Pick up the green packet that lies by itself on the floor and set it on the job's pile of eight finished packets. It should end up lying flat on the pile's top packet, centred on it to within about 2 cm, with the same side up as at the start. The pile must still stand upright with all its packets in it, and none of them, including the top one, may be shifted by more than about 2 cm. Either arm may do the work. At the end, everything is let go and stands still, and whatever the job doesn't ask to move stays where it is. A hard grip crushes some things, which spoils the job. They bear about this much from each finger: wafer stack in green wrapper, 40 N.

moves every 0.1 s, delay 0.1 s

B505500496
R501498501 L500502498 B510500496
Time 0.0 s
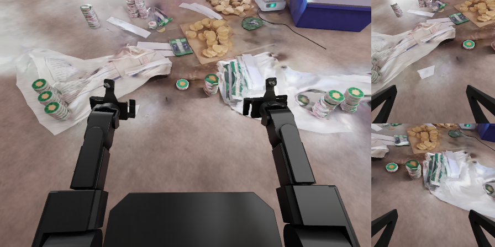C561 R571631350506554584599488500099e579608232 L435630347489552584599517502099e432607229

R501498501 L500502498 B515500494
R501498501 B519500494
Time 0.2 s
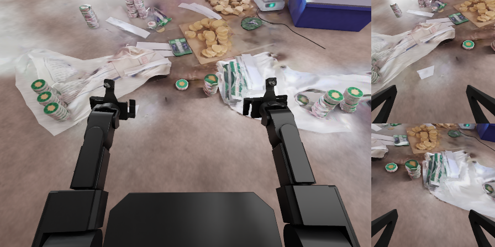C561 R571631350506554584599488500099e579608232 L435630347489552584599517502099e432607229

B521500494
B522500494
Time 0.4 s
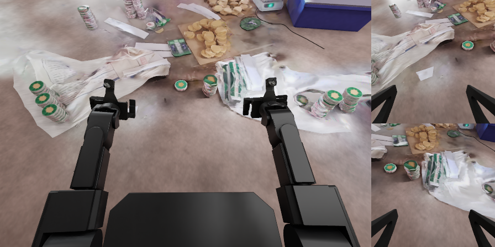C561 R571631350506554584599488500099e579608232 L435630347489552584599517502099e432607229

B522500494
B521500493
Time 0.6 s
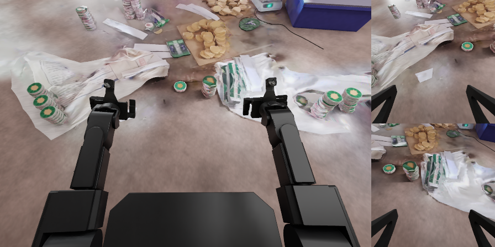C561 R571631350506554584599488500099e579608232 L435630347489552584599517502099e432607229

B521500493
B521500493
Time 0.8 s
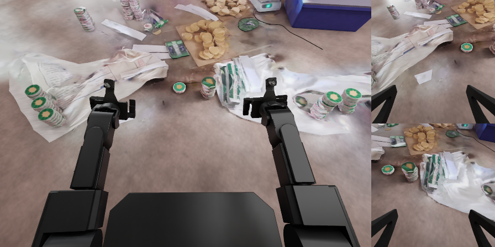C561 R571631350506554584599488500099e579608232 L435630347489552584599517502099e432607229

B521500494
B521500494
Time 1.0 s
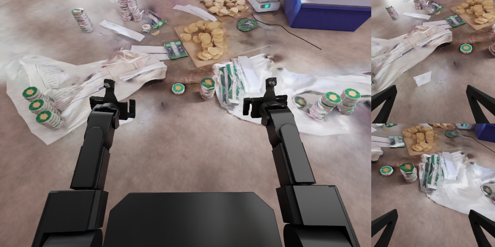C561 R571631350506554584599488500099e579608232 L435630347489552584599517502099e432607229

B521500494
B521499494
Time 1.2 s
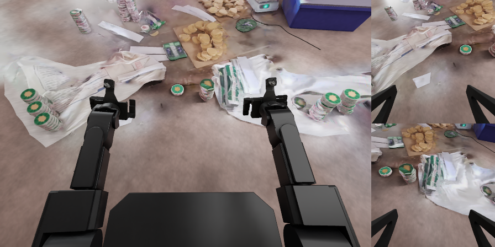C561 R571631350506554584599488500099e579608232 L435630347489552584599517502099e432607229

B522499493
B522499493
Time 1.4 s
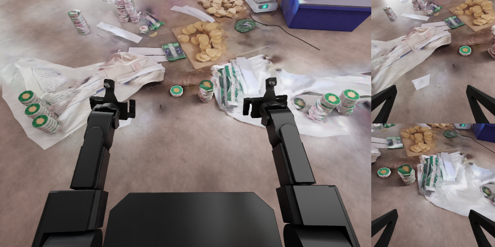C561 R571631350506554584599488500099e579608232 L435630347489552584599517502099e432607229

B522499493
B522499494
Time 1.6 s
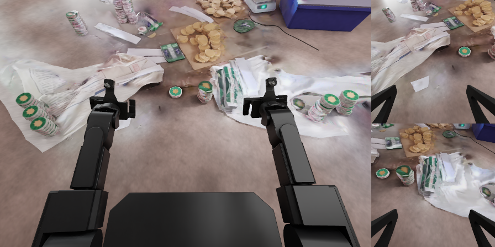C561 R571631350506554584599488500099e579608232 L435630347489552584599517502099e432607229

B521499494
B521499494
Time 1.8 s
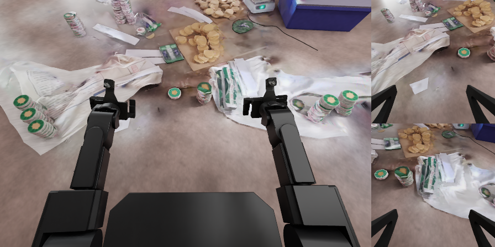C561 R571631350506554584599488500099e579608232 L435630347489552584599517502099e432607229

B521499494
B521499494
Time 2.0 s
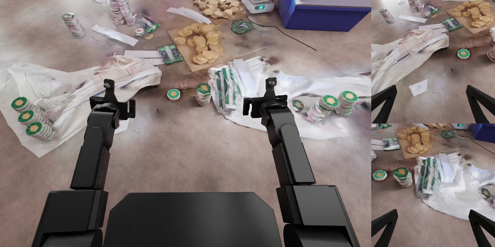C561 R571631350506554584599488500099e579608232 L435630347489552584599517502099e432607229

B521499493
B521499493
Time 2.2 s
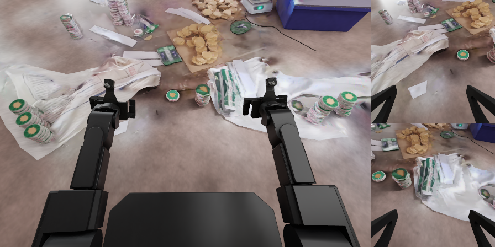C561 R571631350506554584599488500099e579608232 L435630347489552584599517502099e432607229

B521499494
B521499493
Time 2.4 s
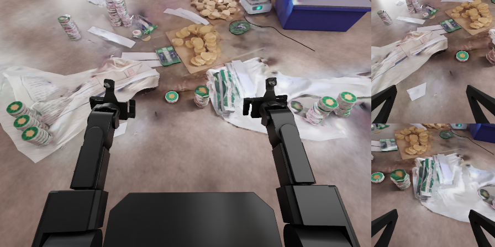C561 R571631350506554584599488500099e579608232 L435630347489552584599517502099e432607229

B522499494
B522499494
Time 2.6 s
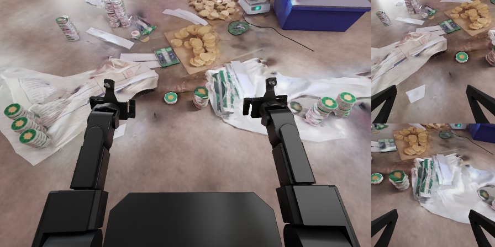C561 R571631350506554584599488500099e579608232 L435630347489552584599517502099e432607229

B522499493
B522499493
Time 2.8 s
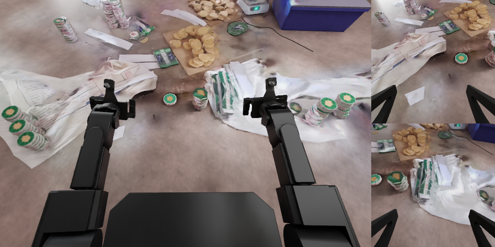C561 R571631350506554584599488500099e579608232 L435630347489552584599517502099e432607229

B521499494
B521499494
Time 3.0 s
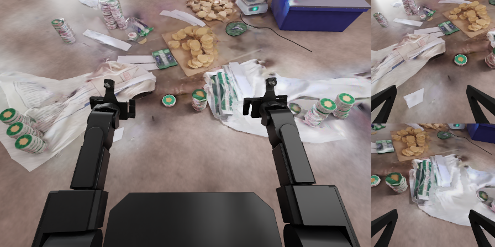C561 R571631350506554584599488500099e579608232 L435630347489552584599517502099e432607229

B521499494
B521500494
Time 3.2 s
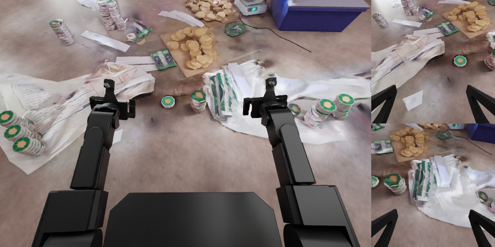C561 R571631350506554584599488500099e579608232 L435630347489552584599517502099e432607229

B521500493
B522499493
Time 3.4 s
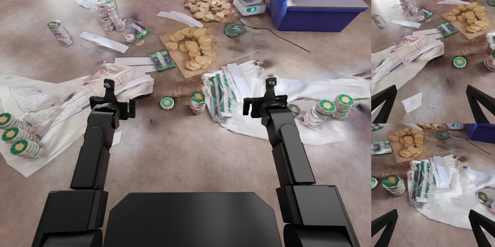C561 R571631350506554584599488500099e579608232 L435630347489552584599517502099e432607229

B522499493
B522499494
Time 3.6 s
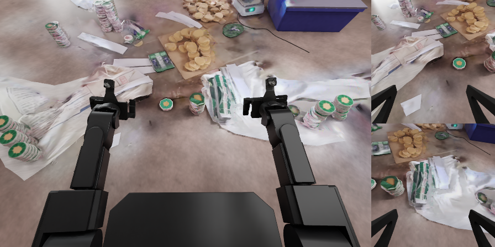C561 R571631350506554584599488500099e579608232 L435630347489552584599517502099e432607229

B522499494
B521499494
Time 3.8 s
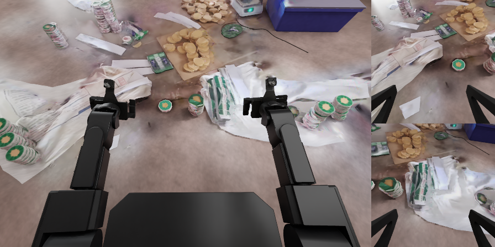C561 R571631350506554584599488500099e579608232 L435630347489552584599517502099e432607229

B521499494
B521499493
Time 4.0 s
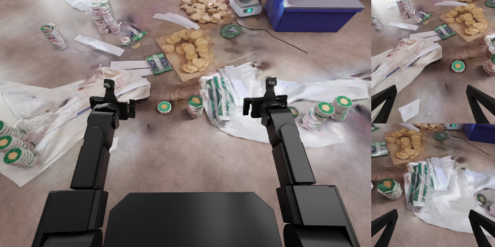C561 R571631350506554584599488500099e579608232 L435630347489552584599517502099e432607229

B521499493
B521499493
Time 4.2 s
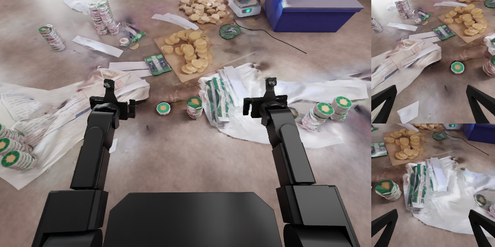C561 R571631350506554584599488500099e579608232 L435630347489552584599517502099e432607229

B521499493
B521499494
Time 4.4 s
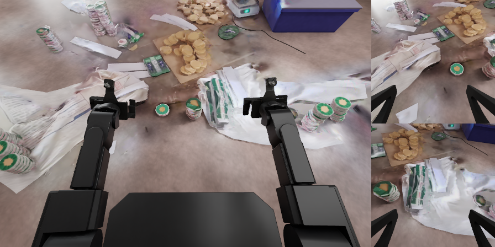C561 R571631350506554584599488500099e579608232 L435630347489552584599517502099e432607229

B522500494
B522500494
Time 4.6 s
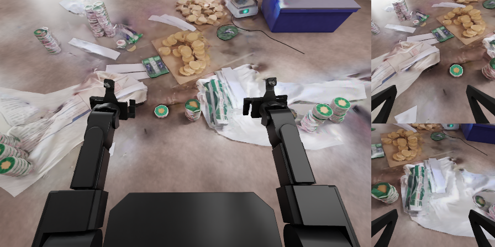C561 R571631350506554584599488500099e579608232 L435630347489552584599517502099e432607229

B522500494
B522499494
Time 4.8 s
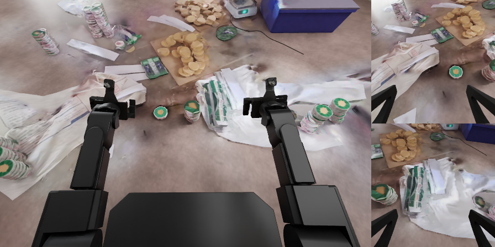C561 R571631350506554584599488500099e579608232 L435630347489552584599517502099e432607229

B521499494
B521499493
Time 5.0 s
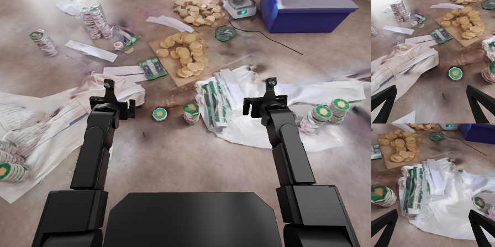C561 R571631350506554584599488500099e579608232 L435630347489552584599517502099e432607229

B521499493
B521499493
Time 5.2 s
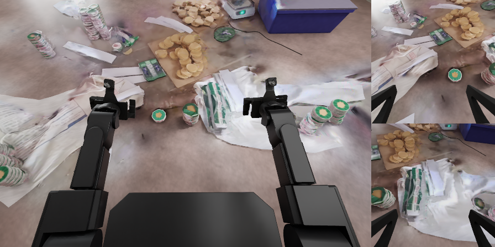C561 R571631350506554584599488500099e579608232 L435630347489552584599517502099e432607229

B521499494
B522499494
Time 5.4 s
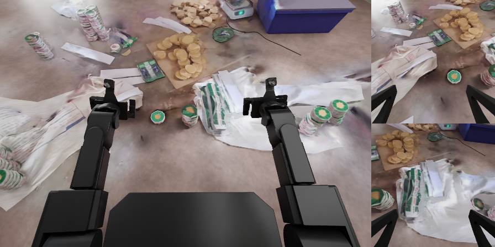C561 R571631350506554584599488500099e579608232 L435630347489552584599517502099e432607229

B522499494
B522499494
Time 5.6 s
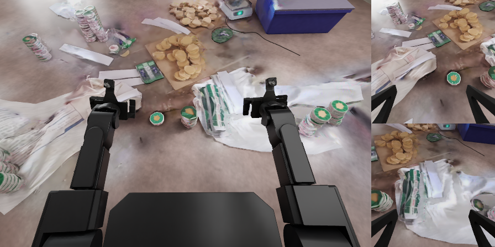C561 R571631350506554584599488500099e579608232 L435630347489552584599517502099e432607229

B522499493
B521500494
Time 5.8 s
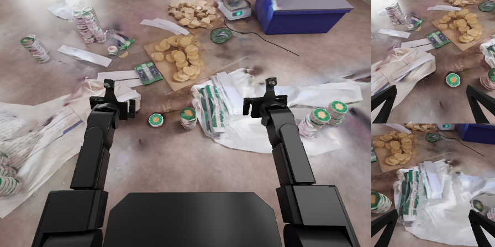C561 R571631350506554584599488500099e579608232 L435630347489552584599517502099e432607229

B521500494
B521500493
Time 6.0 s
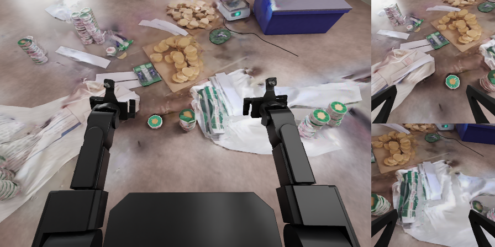C561 R571631350506554584599488500099e579608232 L435630347489552584599517502099e432607229

B521499493
B521499493
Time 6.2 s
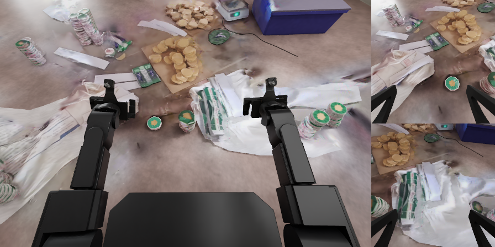C561 R571631350506554584599488500099e579608232 L435630347489552584599517502099e432607229

B522499493
B522499494
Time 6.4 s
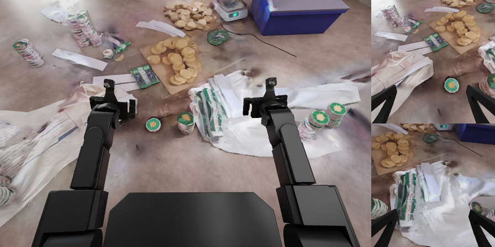C561 R571631350506554584599488500099e579608232 L435630347489552584599517502099e432607229

B522499494
B522499494
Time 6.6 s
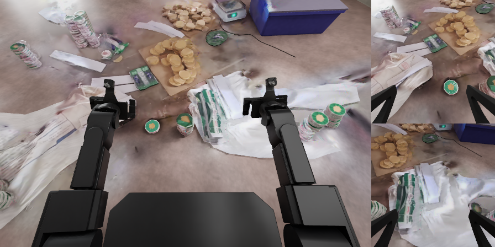C561 R571631350506554584599488500099e579608232 L435630347489552584599517502099e432607229

B521499494
B521500494
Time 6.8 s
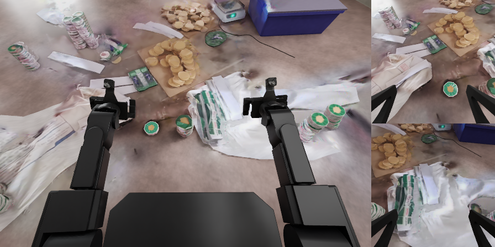C561 R571631350506554584599488500099e579608232 L435630347489552584599517502099e432607229

B521500493
B521500493
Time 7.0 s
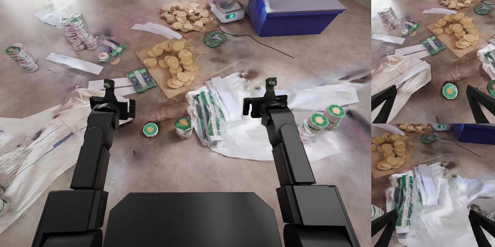C561 R571631350506554584599488500099e579608232 L435630347489552584599517502099e432607229

B522499493
B522499494
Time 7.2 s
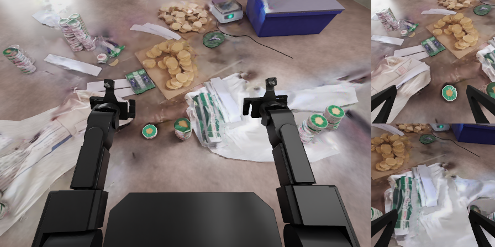C561 R571631350506554584599488500099e579608232 L435630347489552584599517502099e432607229

B522499494
B522499494
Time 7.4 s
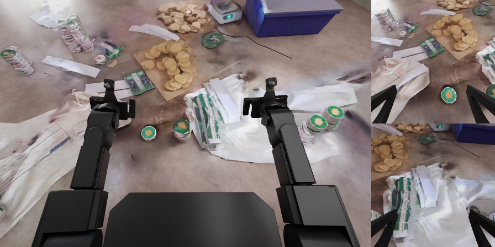C561 R571631350506554584599488500099e579608232 L435630347489552584599517502099e432607229

B521499494
B521499493
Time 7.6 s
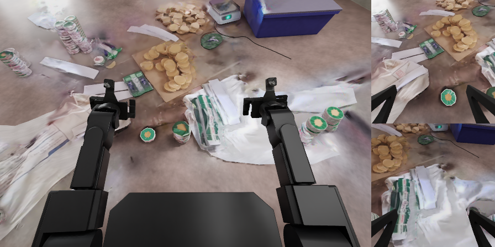C561 R571631350506554584599488500099e579608232 L435630347489552584599517502099e432607229

B521500494
B521500493
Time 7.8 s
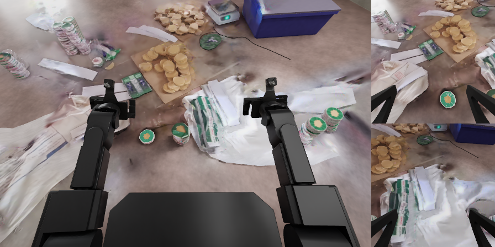C561 R571631350506554584599488500099e579608232 L435630347489552584599517502099e432607229

B522500493
B522499494
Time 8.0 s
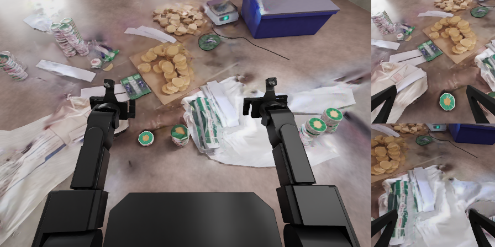C561 R571631350506554584599488500099e579608232 L435630347489552584599517502099e432607229

B522499494
B522499494
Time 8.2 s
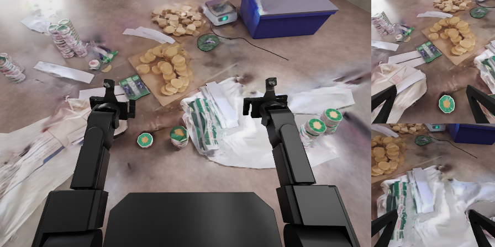C561 R571631350506554584599488500099e579608232 L435630347489552584599517502099e432607229

B521499494
B521500493
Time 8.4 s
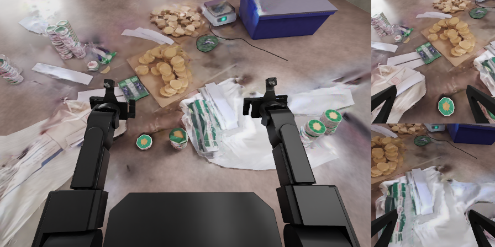C561 R571631350506554584599488500099e579608232 L435630347489552584599517502099e432607229

B521500493
B521500493
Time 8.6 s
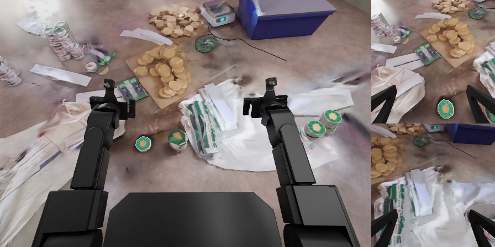C561 R571631350506554584599488500099e579608232 L435630347489552584599517502099e432607229

B522499494
B522499494
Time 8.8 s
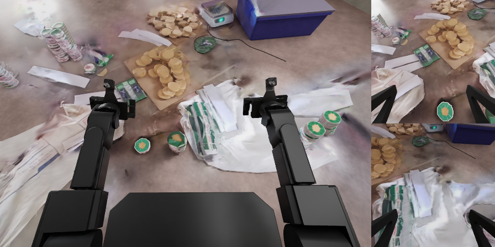C561 R571631350506554584599488500099e579608232 L435630347489552584599517502099e432607229

B522499494
B522499494
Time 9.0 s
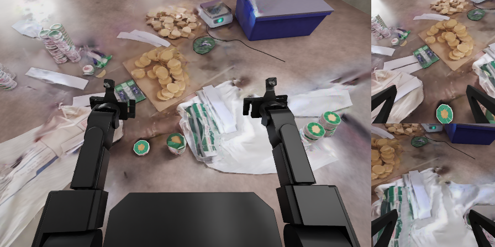C561 R571631350506554584599488500099e579608232 L435630347489552584599517502099e432607229

B516500495
B511500497
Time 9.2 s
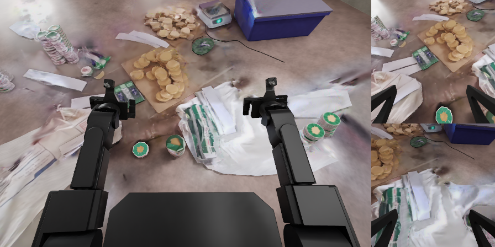C561 R571631350506554584599488500099e579608232 L435630347489552584599517502099e432607229

B507500498
hold
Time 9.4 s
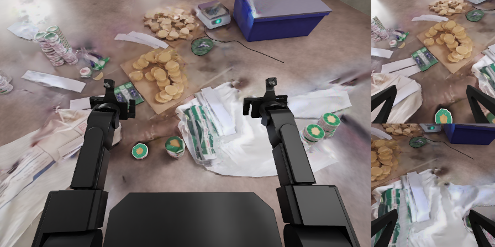C561 R571631350506554584599488500099e579608232 L435630347489552584599517502099e432607229

hold
hold
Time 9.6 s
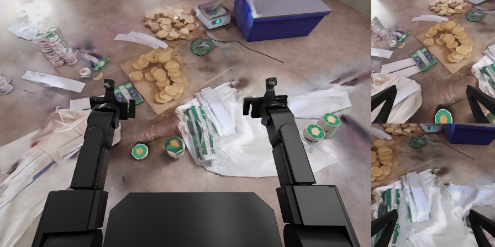C561 R571631350506554584599488500099e579608232 L435630347489552584599517502099e432608229

hold
R500507500e500507500 L500507500e500507500
R500514500e500514500 L500514500e500514500
R499521500e500521500 L500520500e500521500
R500527500e500527500 L500527500e500527500
R499532500e500531500 L500531500e500531500
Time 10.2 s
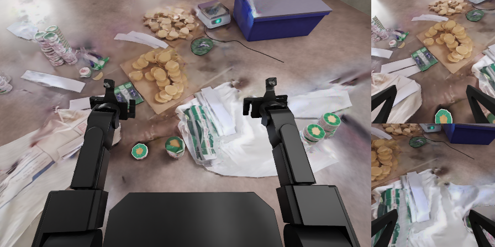C561 R571631350506554584599488500099e579608232 L435630347489552584599517502099e432608229

R499536500e500535500 L500536500e500535500
R499540500e500539500 L500539500e500539500
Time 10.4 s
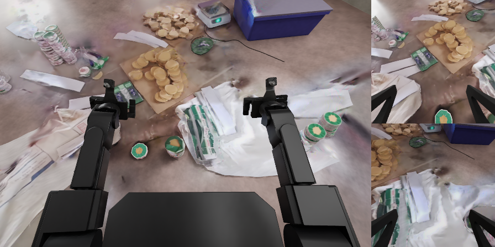C561 R571631350506553585599488500099e579608232 L435629348489552585599517502099e432607229

R499543499e500543500 L499543499e499543500
R499543499e500547500 L499543499e499547500
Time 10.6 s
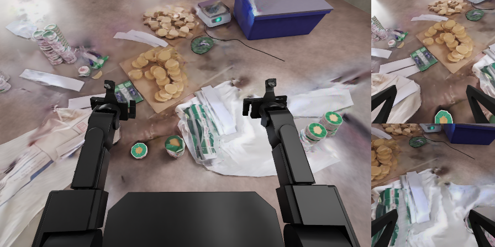C561 R572632350506553585599488500099e579608232 L435631348490551585599517502099e432608229

R499543499e500551500 L500543499e499551500
R498543499e501555500 L500543499e498554500
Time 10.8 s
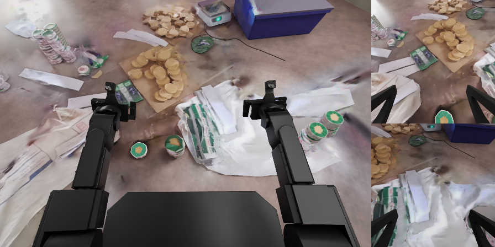C561 R573634350507553585599487500099e579608232 L435633348489552585598517502099e432608229

R496544498e501559500 L500543498e497558500
R494544498e501563500 L500543498e496562500
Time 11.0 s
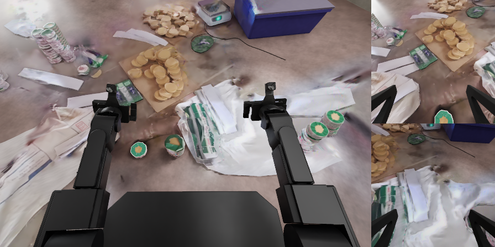C561 R573636350507553585599487500099e579608232 L435635348489552585598517502099e432608229

R493544499e502566501 L501542499e496566500
R494537499e503563501 L501536499e495563500
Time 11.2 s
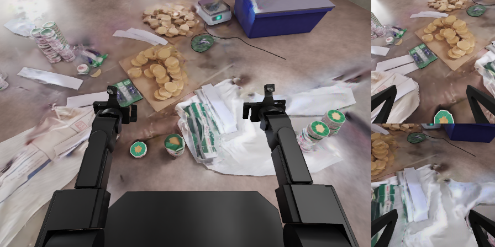C561 R573638350507553585599487500099e578608232 L435637348489552585598517502099e433608229

R494530499e503560500 L500529499e494559500
R493530500e504564500 L500530499e493563500
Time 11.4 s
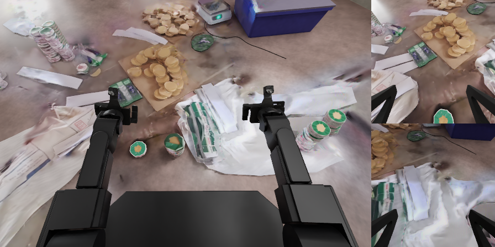C561 R573640349507554584599487500099e578608232 L435639347489552584598517502099e433608229

R493527501e504561500 L500526500e493560500
R493531500e504565500 L500531500e493564500
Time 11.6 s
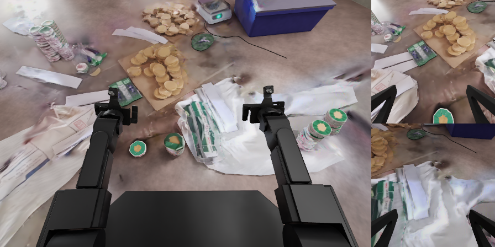C561 R573640349507554584599487500099e578608232 L435639347489553584598517502099e433608229

R493528501e503562500 L500527500e493561500
R493532500e504566500 L500531500e493565500
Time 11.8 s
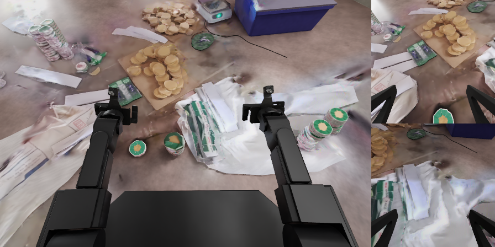C561 R573640349507554584599487500099e578608232 L435639347489552585598517502099e433608229

R493529500e504563500 L500528500e493562500
R493526500e504560500 L500526499e493559500
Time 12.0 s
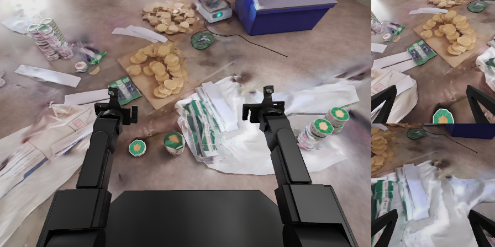C561 R573639350507553584599487500099e578608232 L435639347489552585598517502099e433608229

R493530500e504564501 L500530499e493563500
R493527501e504561500 L501526501e493560500
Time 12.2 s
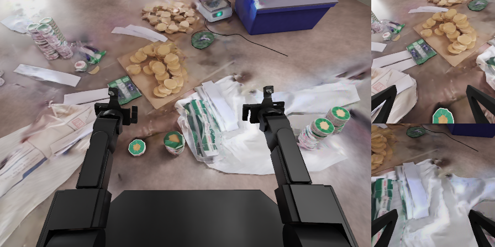C561 R574640349507554584599487500099e578608232 L435639347489553584598517502099e433608229

R493531501e504565501 L500530501e493564500
R493528501e504562500 L501527500e493561500
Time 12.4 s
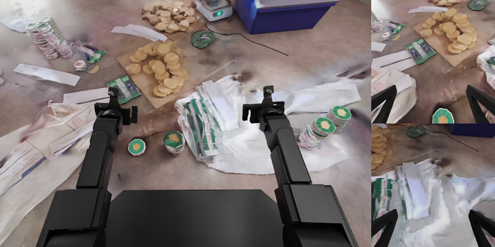C561 R574640349507554584599487500099e578608232 L435639347489553584598517502099e433608229

R493532500e504566500 L500532499e493565499
R493529500e504563500 L500529500e493562500
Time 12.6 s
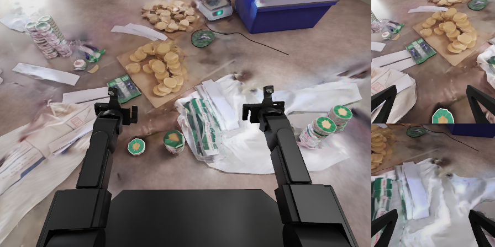C561 R573640350507554584599487500099e578608232 L435639347489552585598517502099e433608229

R493526500e504560500 L500525500e493559500
R493530500e504564500 L500530499e493563500
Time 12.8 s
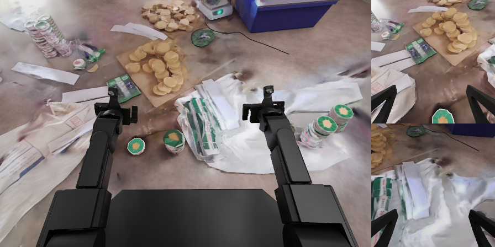C561 R574640349507554584599487500099e578608232 L435639347489552584598517502099e433608229

R493527501e504561500 L501526500e493560500
R493531500e504565500 L501530500e493564500
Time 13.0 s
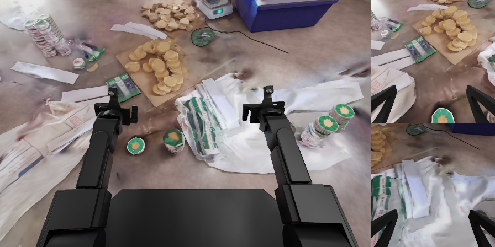C561 R574640349507554584599487500099e578608232 L435639347489553584598517502099e433608229

R493528501e504562500 L501527500e493561500
R493532500e504566500 L501531500e493565500
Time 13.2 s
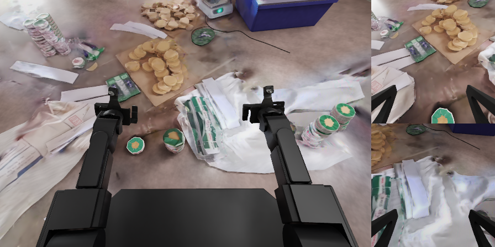C561 R574640349507554584599487500099e578608232 L435639347489553584598517502099e433608229

R493529500e504563500 L501528500e493562500
R493526500e504560501 L501525500e493559500
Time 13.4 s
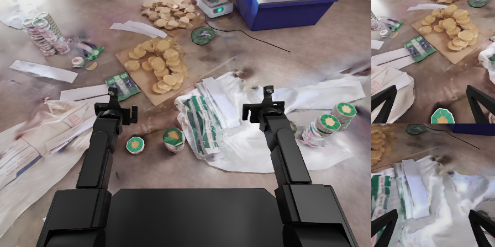C561 R573640350507553584599487500099e578608232 L435639347489552585598517502099e433608229

R493524500e504558500 L501523500e493557500
R493522501e503556500 L501521501e493555500
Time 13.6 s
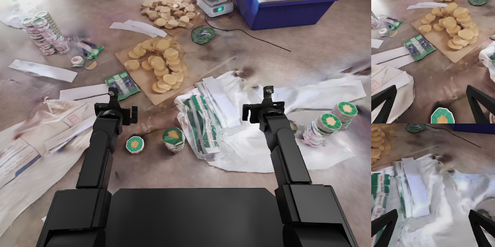C561 R574640349507554584599487500099e578608232 L435639347489553584598517502099e433608229

R492519501e503554501 L501519501e493553500
R493519501e503552501 L501519501e493551500
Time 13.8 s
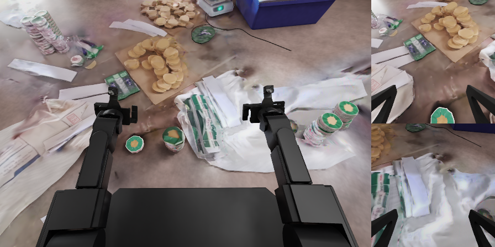C561 R573639349507555583599487500099e578608232 L435638347489553584598517502099e433608229

R493519502e504550501 L500519501e493549500
R494520502e503548501 L501519501e493547500
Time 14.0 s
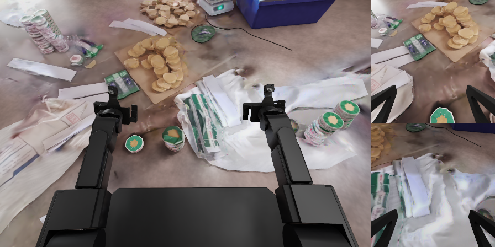C561 R573638349507554584599487500099e578608232 L435637347489553584598517502099e433608229

R494520501e503546501 L501519501e494545500
R494519501e503544501 L501519501e494543500
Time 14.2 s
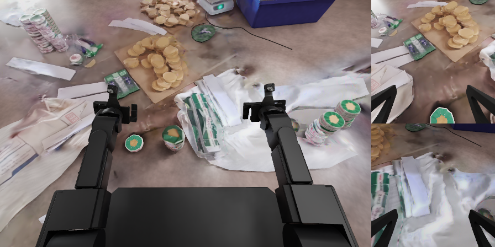C561 R573637349508555583599487500099e578608232 L435636347489553584598517502099e433608229

R494519501e503542501 L501519501e494541500
R493519501e502540501 L500519501e494539500
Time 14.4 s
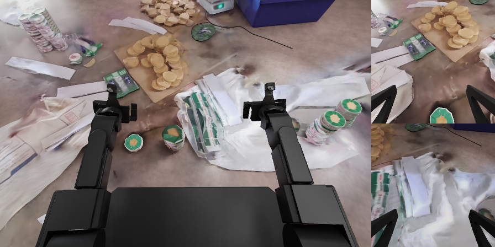C561 R573636349507554584599487500099e578608232 L435635347489553584599517502099e433608229

R493519501e502538501 L500519501e494537500
R493519501e502536501 L500519501e494535500
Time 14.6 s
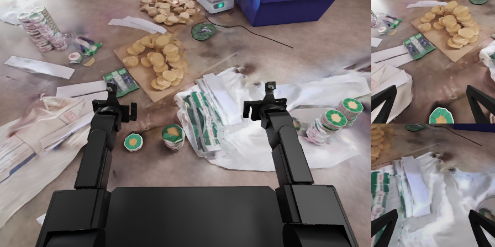C561 R573635349507555584599487500099e578608232 L435634347489553584599517502099e433608229

R494519501e502534501 L500519501e494533500
R495519501e502532501 L500519501e495532500
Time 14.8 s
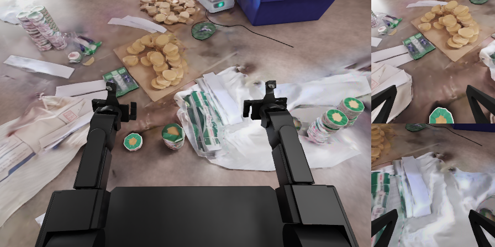C561 R573634350507554584599487500099e578608232 L435633347489553584599517502099e433608229

R495519501e502530501 L500519501e496530500
R496519501e502528501 L500518501e496528500
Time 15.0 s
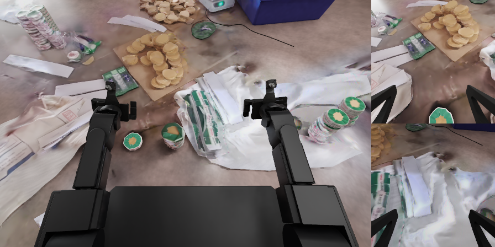C561 R573633350507554584599488500099e578608232 L435632347489553584599517502099e433608229

R496518501e501525501 L499517500e496525500
R496517501e501523501 L499517500e496522500
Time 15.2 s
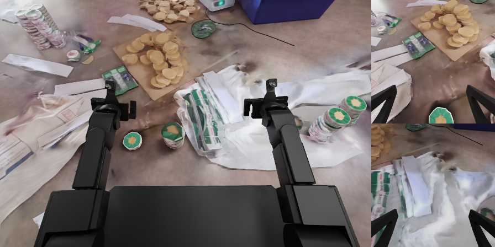C561 R572632349507554584599488500099e578608232 L436631347489553584599517502099e433608229

R496516501e500520501 L499516501e497519500
R496514501e500517501 L500514501e498516501
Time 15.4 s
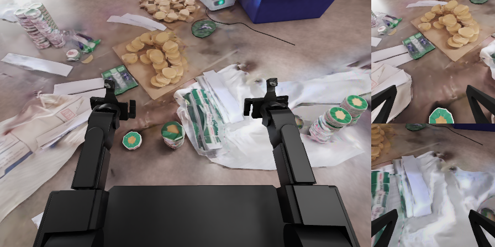C561 R572632350507554584599488500099e578608232 L435630347489553584599517502099e432608229

R496511501e500514501 L500511500e498513500
R496508501e500511501 L500509500e498510500
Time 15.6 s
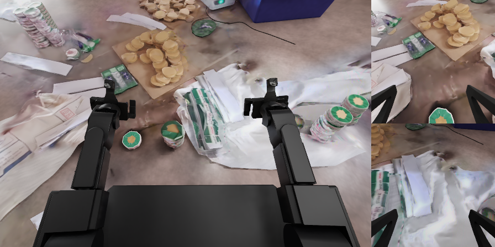C561 R572632350507554584599488500099e579608232 L435630347489553584599517502099e432608229

R496506501 L500505501
R496504500 L500503500
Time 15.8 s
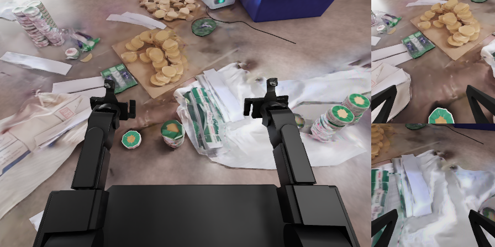C561 R572631350507554584599488500099e579608232 L435630347489553584599517502099e432608229

R496503500
R496502500
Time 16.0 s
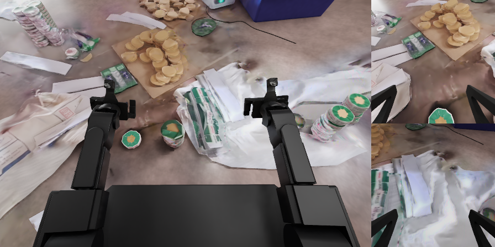C561 R572631350507554584599488500099e579608232 L435630347489552584599517502099e432608229

R496502500
R496502500
R496502500
R497502500
R498502500
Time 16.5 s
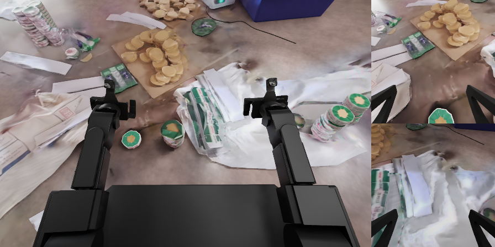C561 R572631350507554584599488500099e579608232 L435630347489552584599517502099e432608229

R499502500
R499502500
R499502500
R499502500
R500502500
R500502500
R500502500
R500502499
R500502500
L503508500498502499500e496500502
L511527497492506498500e486497505
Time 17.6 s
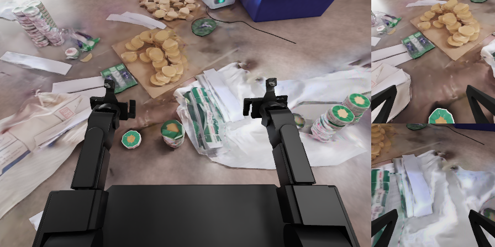C561 R572631350507554584599488500099e579608232 L436630347490553584599516502099e432607229

L516553489483511497500e474492510
L514576477475514498500e464487514
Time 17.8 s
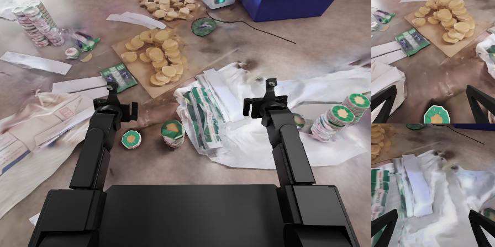C561 R572632350507554584599488500099e579608232 L438633347494555583599514498099e430607230

L500585464471513500500e459482516
L483582456470511501500e459479518
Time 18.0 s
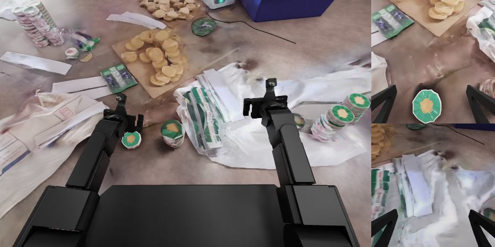C561 R572632350507554584599488500099e579608232 L443652339507572569598507483099e421603232

L469572451472507503500e464479516
L463556455477503504500e472482513
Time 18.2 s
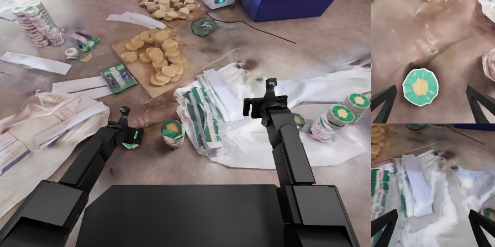C561 R572632350507554584599488500099e578608232 L442664332512582556597502476099e415600234

L472533471485502504500e483489509
L487512492494501503500e494496507
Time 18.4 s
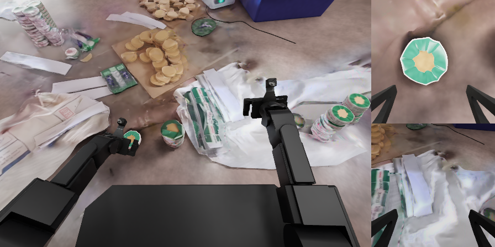C561 R572632350507554584599488500099e578608232 L433678319511592538596500473099e408596236

L499500506
L503497509
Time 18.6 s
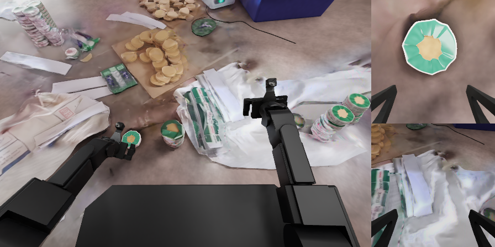C561 R572632350507554584599488500099e578608232 L431680317509593535596500473099e407595236

L503498507
L502498506
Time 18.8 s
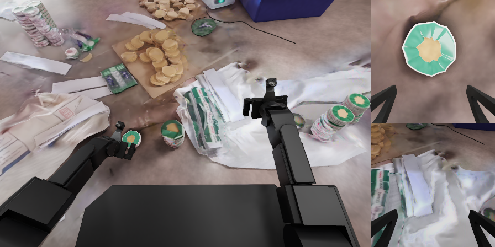C561 R572632350507554584599488500099e578608232 L431680318509593535596501473099e407595237

L503498506
L502499505
L502500502
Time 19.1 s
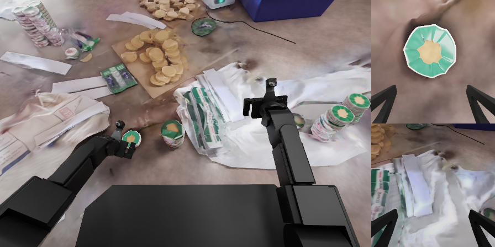C561 R572632350507554584599488500099e578608232 L431679319509593536596501473099e407595237

hold
hold
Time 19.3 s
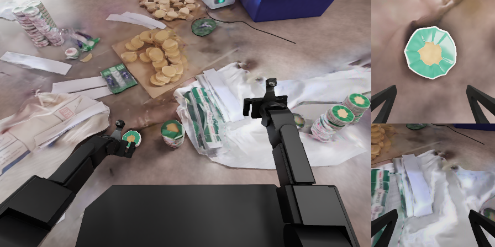C561 R572632350507554584599488500099e578608232 L431679319509593536596501473099e407595238

hold
L505512503
L509523505
L511527506
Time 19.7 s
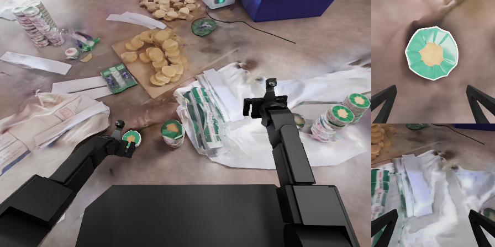C561 R572632350507554584599488500099e578608232 L431681320509593536596501473099e408595239

L510526505
L504519509
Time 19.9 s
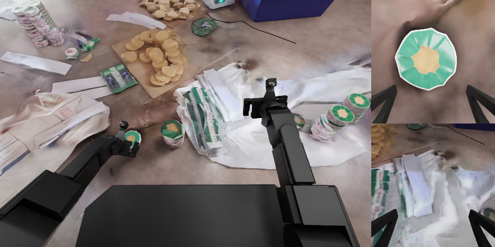C561 R572632350507554584599488500099e578608232 L433685322510593536596500473099e411596243

L502513514
L505508518
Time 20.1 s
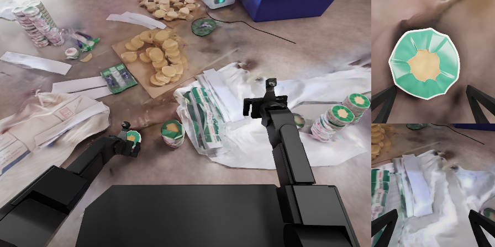C561 R572632350507554584599488500099e578608232 L433688324510593536596500474099e413596246

L508506519
L508505514
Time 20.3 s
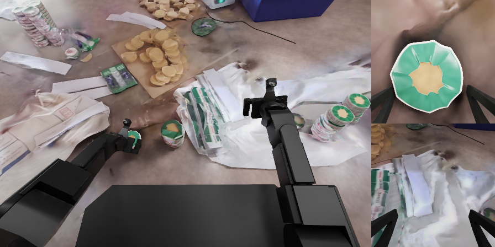C561 R572632350507554584599488500099e578608232 L434689328510593536596500474099e415596251

L506505510
L505505505500501500495
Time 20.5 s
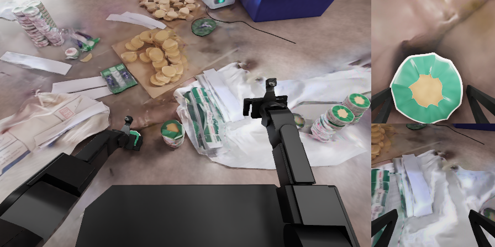C561 R572632350507554584599488500099e578608232 L435689331510593536597500474099e417595254

L504504503500501500495
L504503501500501501492
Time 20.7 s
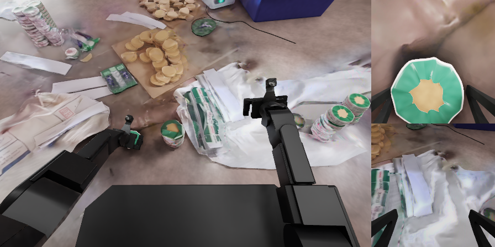C561 R572632350507554584599488500099e578608232 L435689332510593536597500474096e418595256

L505503500500501500492
L507503500500501500492
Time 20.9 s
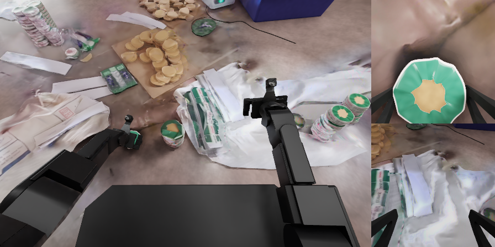C561 R572632350507554584599488500099e578608232 L435689332509593536597500474093e418595256

L507502500500501500492
L507503499500501500495
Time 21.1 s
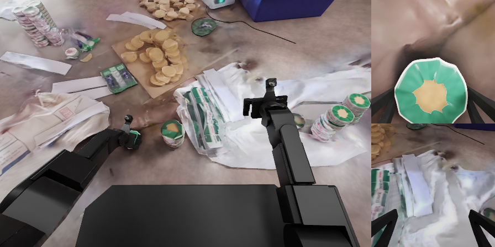C561 R572632350507554584599488500099e578608232 L434689332509593536597501474089e418595256

L507502499500501500495
L507502499500501499506
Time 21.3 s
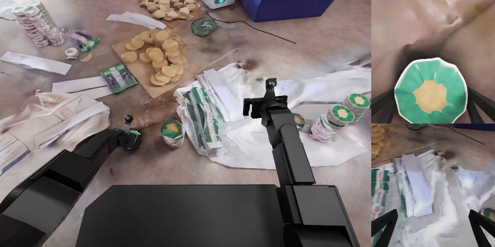C561 R572632350507554584599488500099e578608232 L434689332509593536597501474089e418595256

L507502500
L506502499
L506502499
L506495499
L506489499
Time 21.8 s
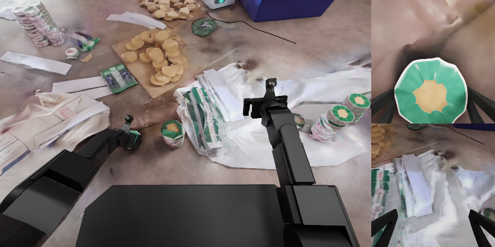C561 R572632350507554584599488500099e578608232 L435689332509593536597501474089e418595256

L506466503
L499450499
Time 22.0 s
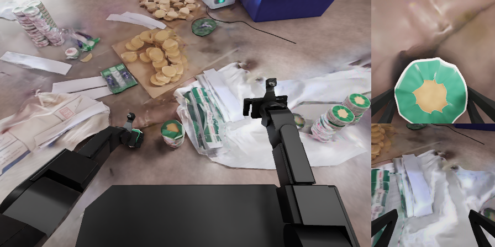C561 R572632350507554584599488500099e579608232 L438686333510593535596500472089e417595255

L496439499503500499500
L493435503504500501500
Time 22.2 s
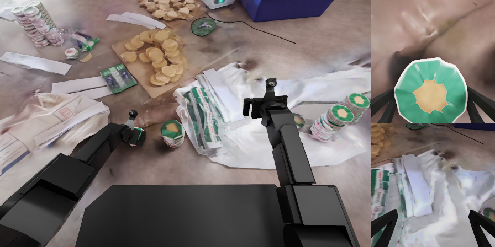C561 R572632350507554584599488500099e578608232 L441677331511594532596499472089e415596250

L503435504505501500500
L512438500504501498500
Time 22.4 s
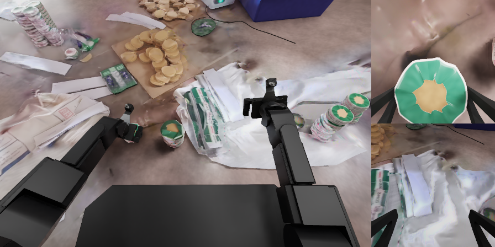C561 R572632350507554584599488500099e579608232 L441666332509594533596500472089e411595246

L518444495503501499500
L520447494503501500500
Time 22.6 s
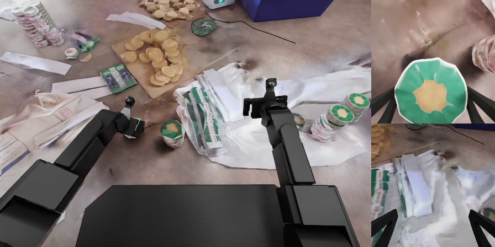C561 R572632350507554584599488500099e578608232 L446655331511594533596499471089e410595244

L520462496504501500500
L520478497504501500500
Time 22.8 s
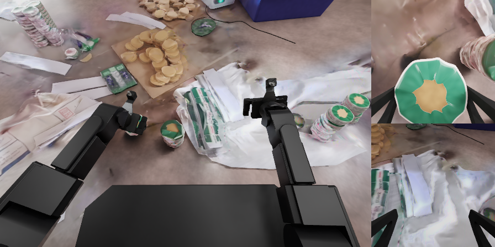C561 R572632350507554584599488500099e578608232 L450646330510593534596500471089e410595244

L511494494
L505500494
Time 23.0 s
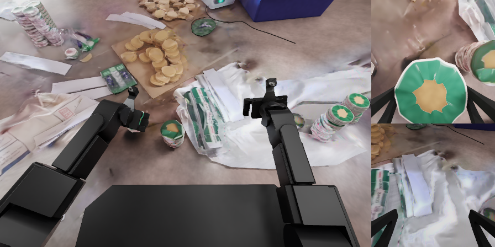C561 R572632350507554584599488500099e578608232 L453642331511593536596501471089e411596244

L496501495
L493501496
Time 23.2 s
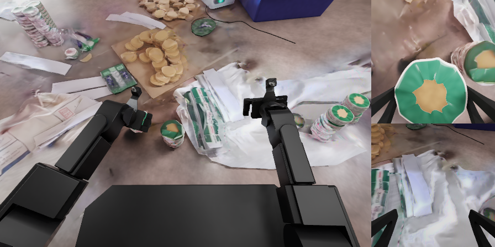C561 R572632350507554584599488500099e578608232 L455642330511592536595500470089e412597244

L493501496
L493501496
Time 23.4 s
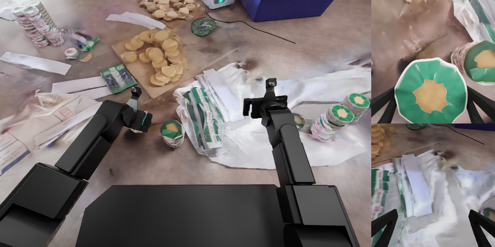C561 R572632350507554584599488500099e578608232 L455642330511593536595500470089e412597244

L495502497
L495501499
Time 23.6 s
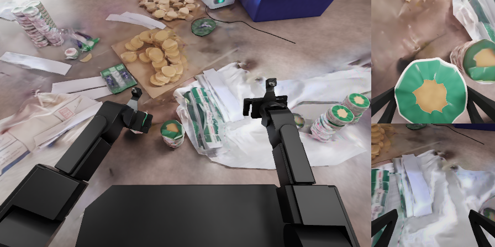C561 R572632350507554584599488500099e578608232 L455642329512593536595500470089e412597243

L495501500
L496501500
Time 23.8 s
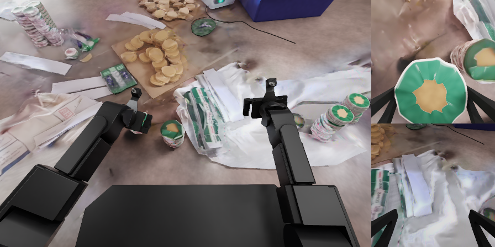C561 R572632350507554584599488500099e578608232 L455642329511593536595500470089e412597243

hold
hold
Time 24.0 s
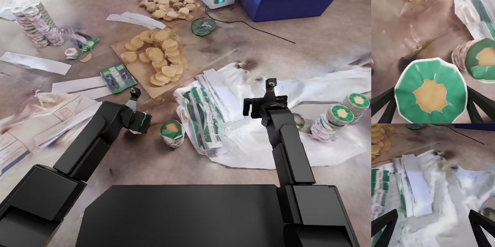C561 R572632350507554584599488500099e578608232 L454642329511593536595500470089e411596243

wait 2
L510501500
L520501500
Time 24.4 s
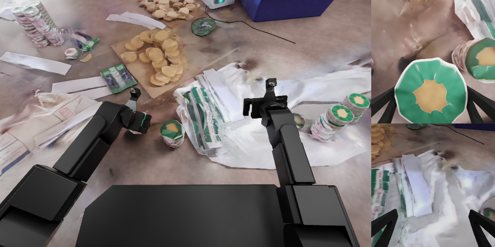C561 R572632350507554584599488500099e578608232 L454642329510593536596501471089e411596243

L537501501
L556501501500502498500
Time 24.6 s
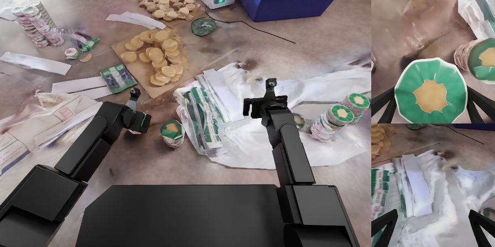C561 R572632350507554584599488500099e579608232 L455643329508593536596503472089e413597243

L563502502500502497500
L558503502
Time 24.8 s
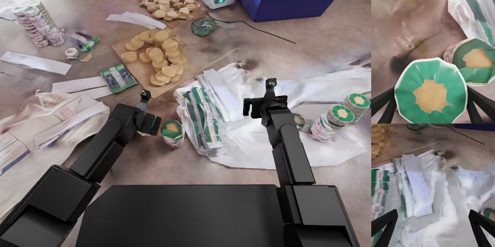C561 R572632350507554584599488500099e578608232 L462644328508593535596502472089e417599244

L550511505
L545519507
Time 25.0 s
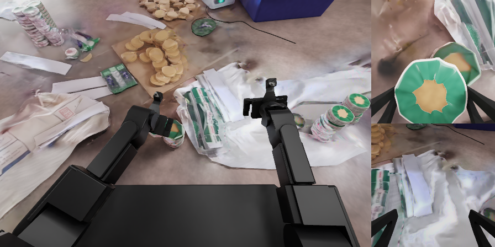C561 R572632350507554584599488500099e578608232 L475645327510593535596500471089e426602246

L529523505
L516522504
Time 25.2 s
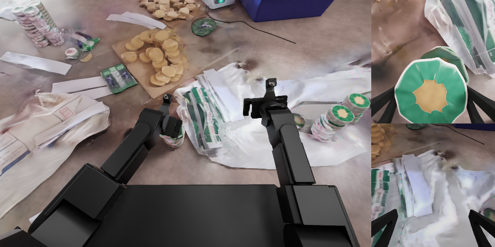C561 R572632350507554584599488500099e579608232 L483649327511593535596500471089e431604247

L505515505
L503511505
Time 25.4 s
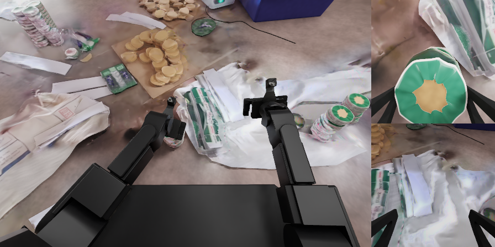C561 R572632350507554584599488500099e578608232 L484653327511593535596500471089e433604247

L505504505
L506502504
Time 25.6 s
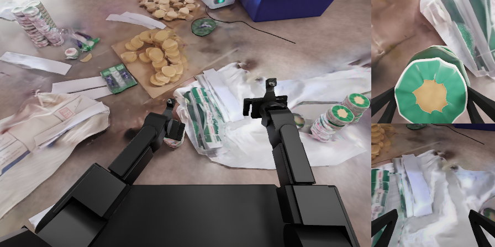C561 R572632350507554584599488500099e578608232 L483654327510593535596500472089e433604247

L506501504
L506501504
L506501504
L506501504
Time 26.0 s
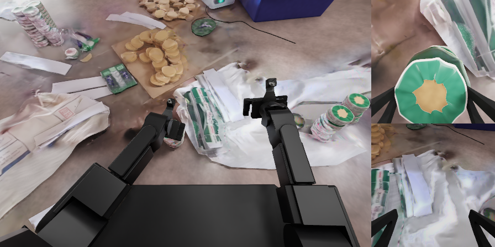C561 R572632350507554584599488500099e579608232 L484654327510593535596500472089e433604247

L505501503
L504501502
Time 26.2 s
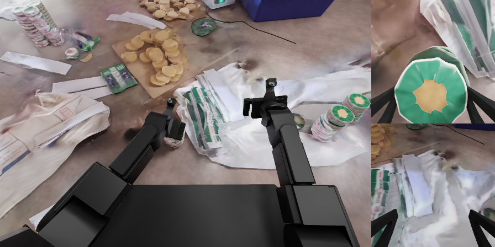C561 R572632350507554584599488500099e578608232 L484654328510593535596500472089e433604248

L504501502
L504502502
L504502502
L504502502500501500514
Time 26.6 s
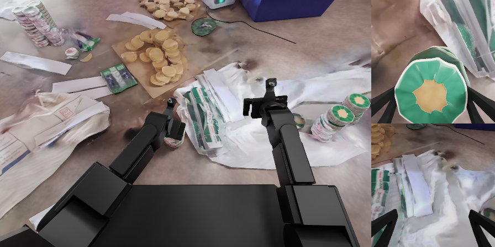C561 R572632350507554584599488500099e578608232 L484654328510593535596500472089e434604248

L504502502500501500512
L504501501500500500508
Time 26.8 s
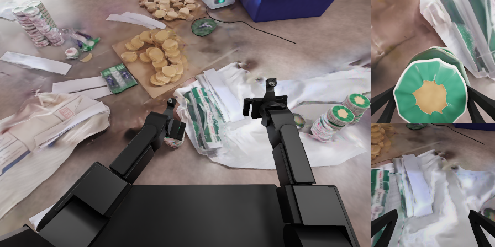C561 R572632350507554584599488500099e578608232 L484655328510593535596500471095e434604248

L502499502
L500499502
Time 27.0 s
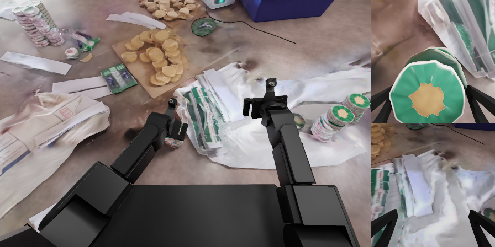C561 R572632350507554584599488500099e578608232 L485655328510593534596500471099e434604248

hold
L497498497
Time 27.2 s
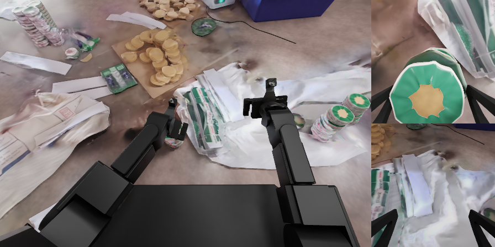C561 R572632350507554584599488500099e578608232 L485655328511593534596500471099e434604248

L495497493
L492490486
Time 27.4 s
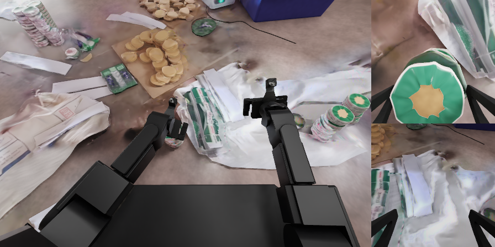C561 R572632350507554584599488500099e579608232 L485654328511593535596500471099e434604248

L489483480
L486476474
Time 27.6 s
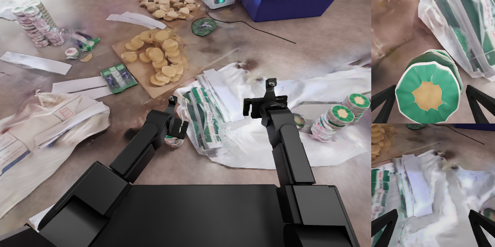C561 R572632350507554584599488500099e578608232 L485650328511593536596500471099e433604247

L486472470
L490469477
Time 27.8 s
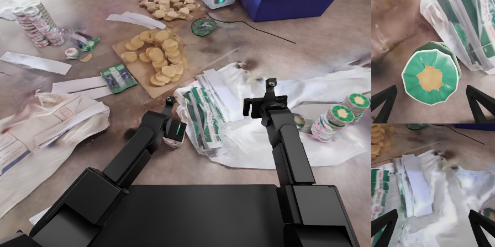C561 R572632350507554584599488500099e578608232 L483646322510593535596500471099e430604244

L493469483
L494483489
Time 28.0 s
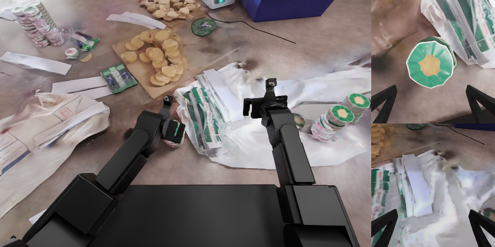C561 R572632350507554584599488500099e578608232 L482639319511593535595500470099e428604242

L494496493e490499495
L493505494e491499496
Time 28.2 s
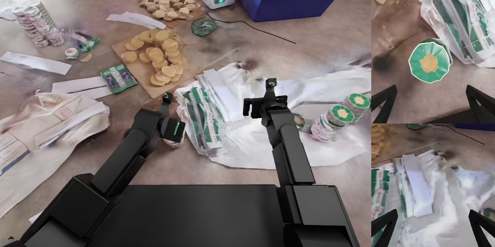C561 R572632350507554584599488500099e578608232 L482635318511592537596500470099e427604242

L493505493
L496504494
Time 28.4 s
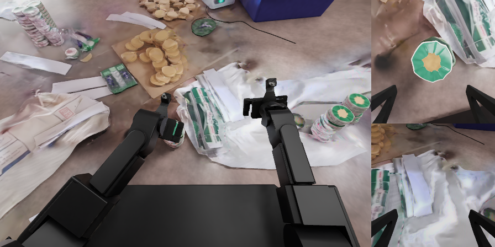C561 R572632350507554584599488500099e578608232 L481636318510593537596501471099e427604242

L497503495
L497504495
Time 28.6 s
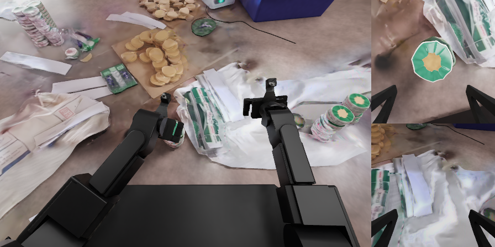C561 R572632350507554584599488500099e578608232 L481636318510593537596501471099e426604242

L498504496
L499503496
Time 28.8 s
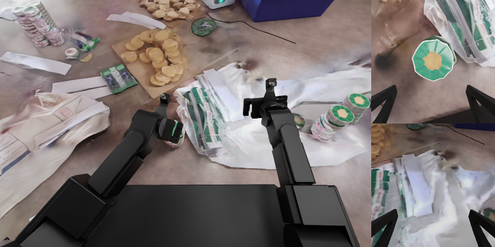C561 R572632350507554584599488500099e578608232 L481636318510593536596501471099e426604241

L499502499
L500501500
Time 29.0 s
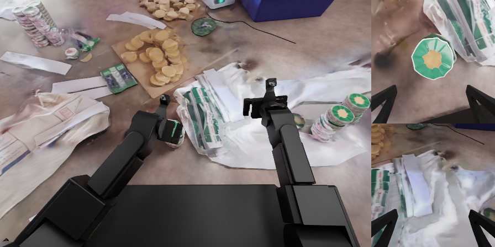C561 R572632350507554584599488500099e578608232 L480636317510593536596501471099e426604241

hold
hold
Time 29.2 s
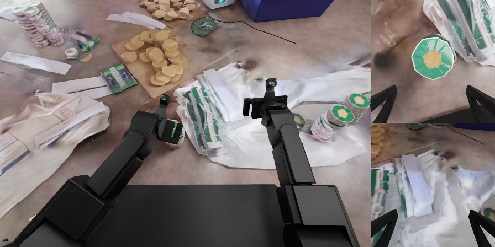C561 R572632350507554584599488500099e578608232 L480636317510593536596501471099e425604241

hold
hold
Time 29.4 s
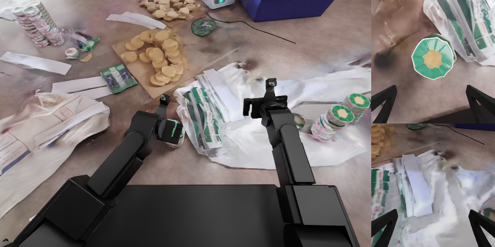C561 R572632350507554584599488500099e578608232 L480636317510593536596501471099e425604241

hold
hold
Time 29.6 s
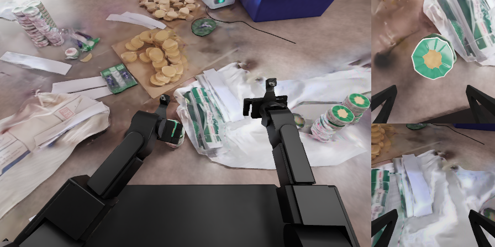C561 R572632350507554584599488500099e579608232 L480636317510593536596501471099e425604241

hold
hold
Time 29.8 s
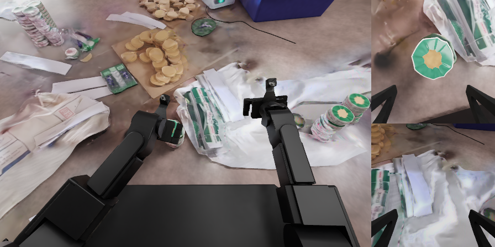C561 R572632350507554584599488500099e579608232 L480636317510593536596501471099e425604241

hold
hold
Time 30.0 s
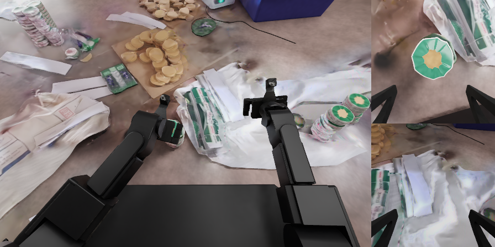C561 R572632350507554584599488500099e579608232 L480636317510593536596501471099e425604241

hold
hold
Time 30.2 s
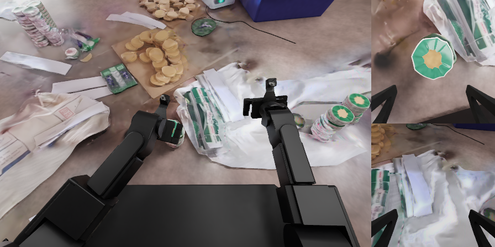C561 R572632350507554584599488500099e579608232 L480636317510593536596501471099e425604241

done
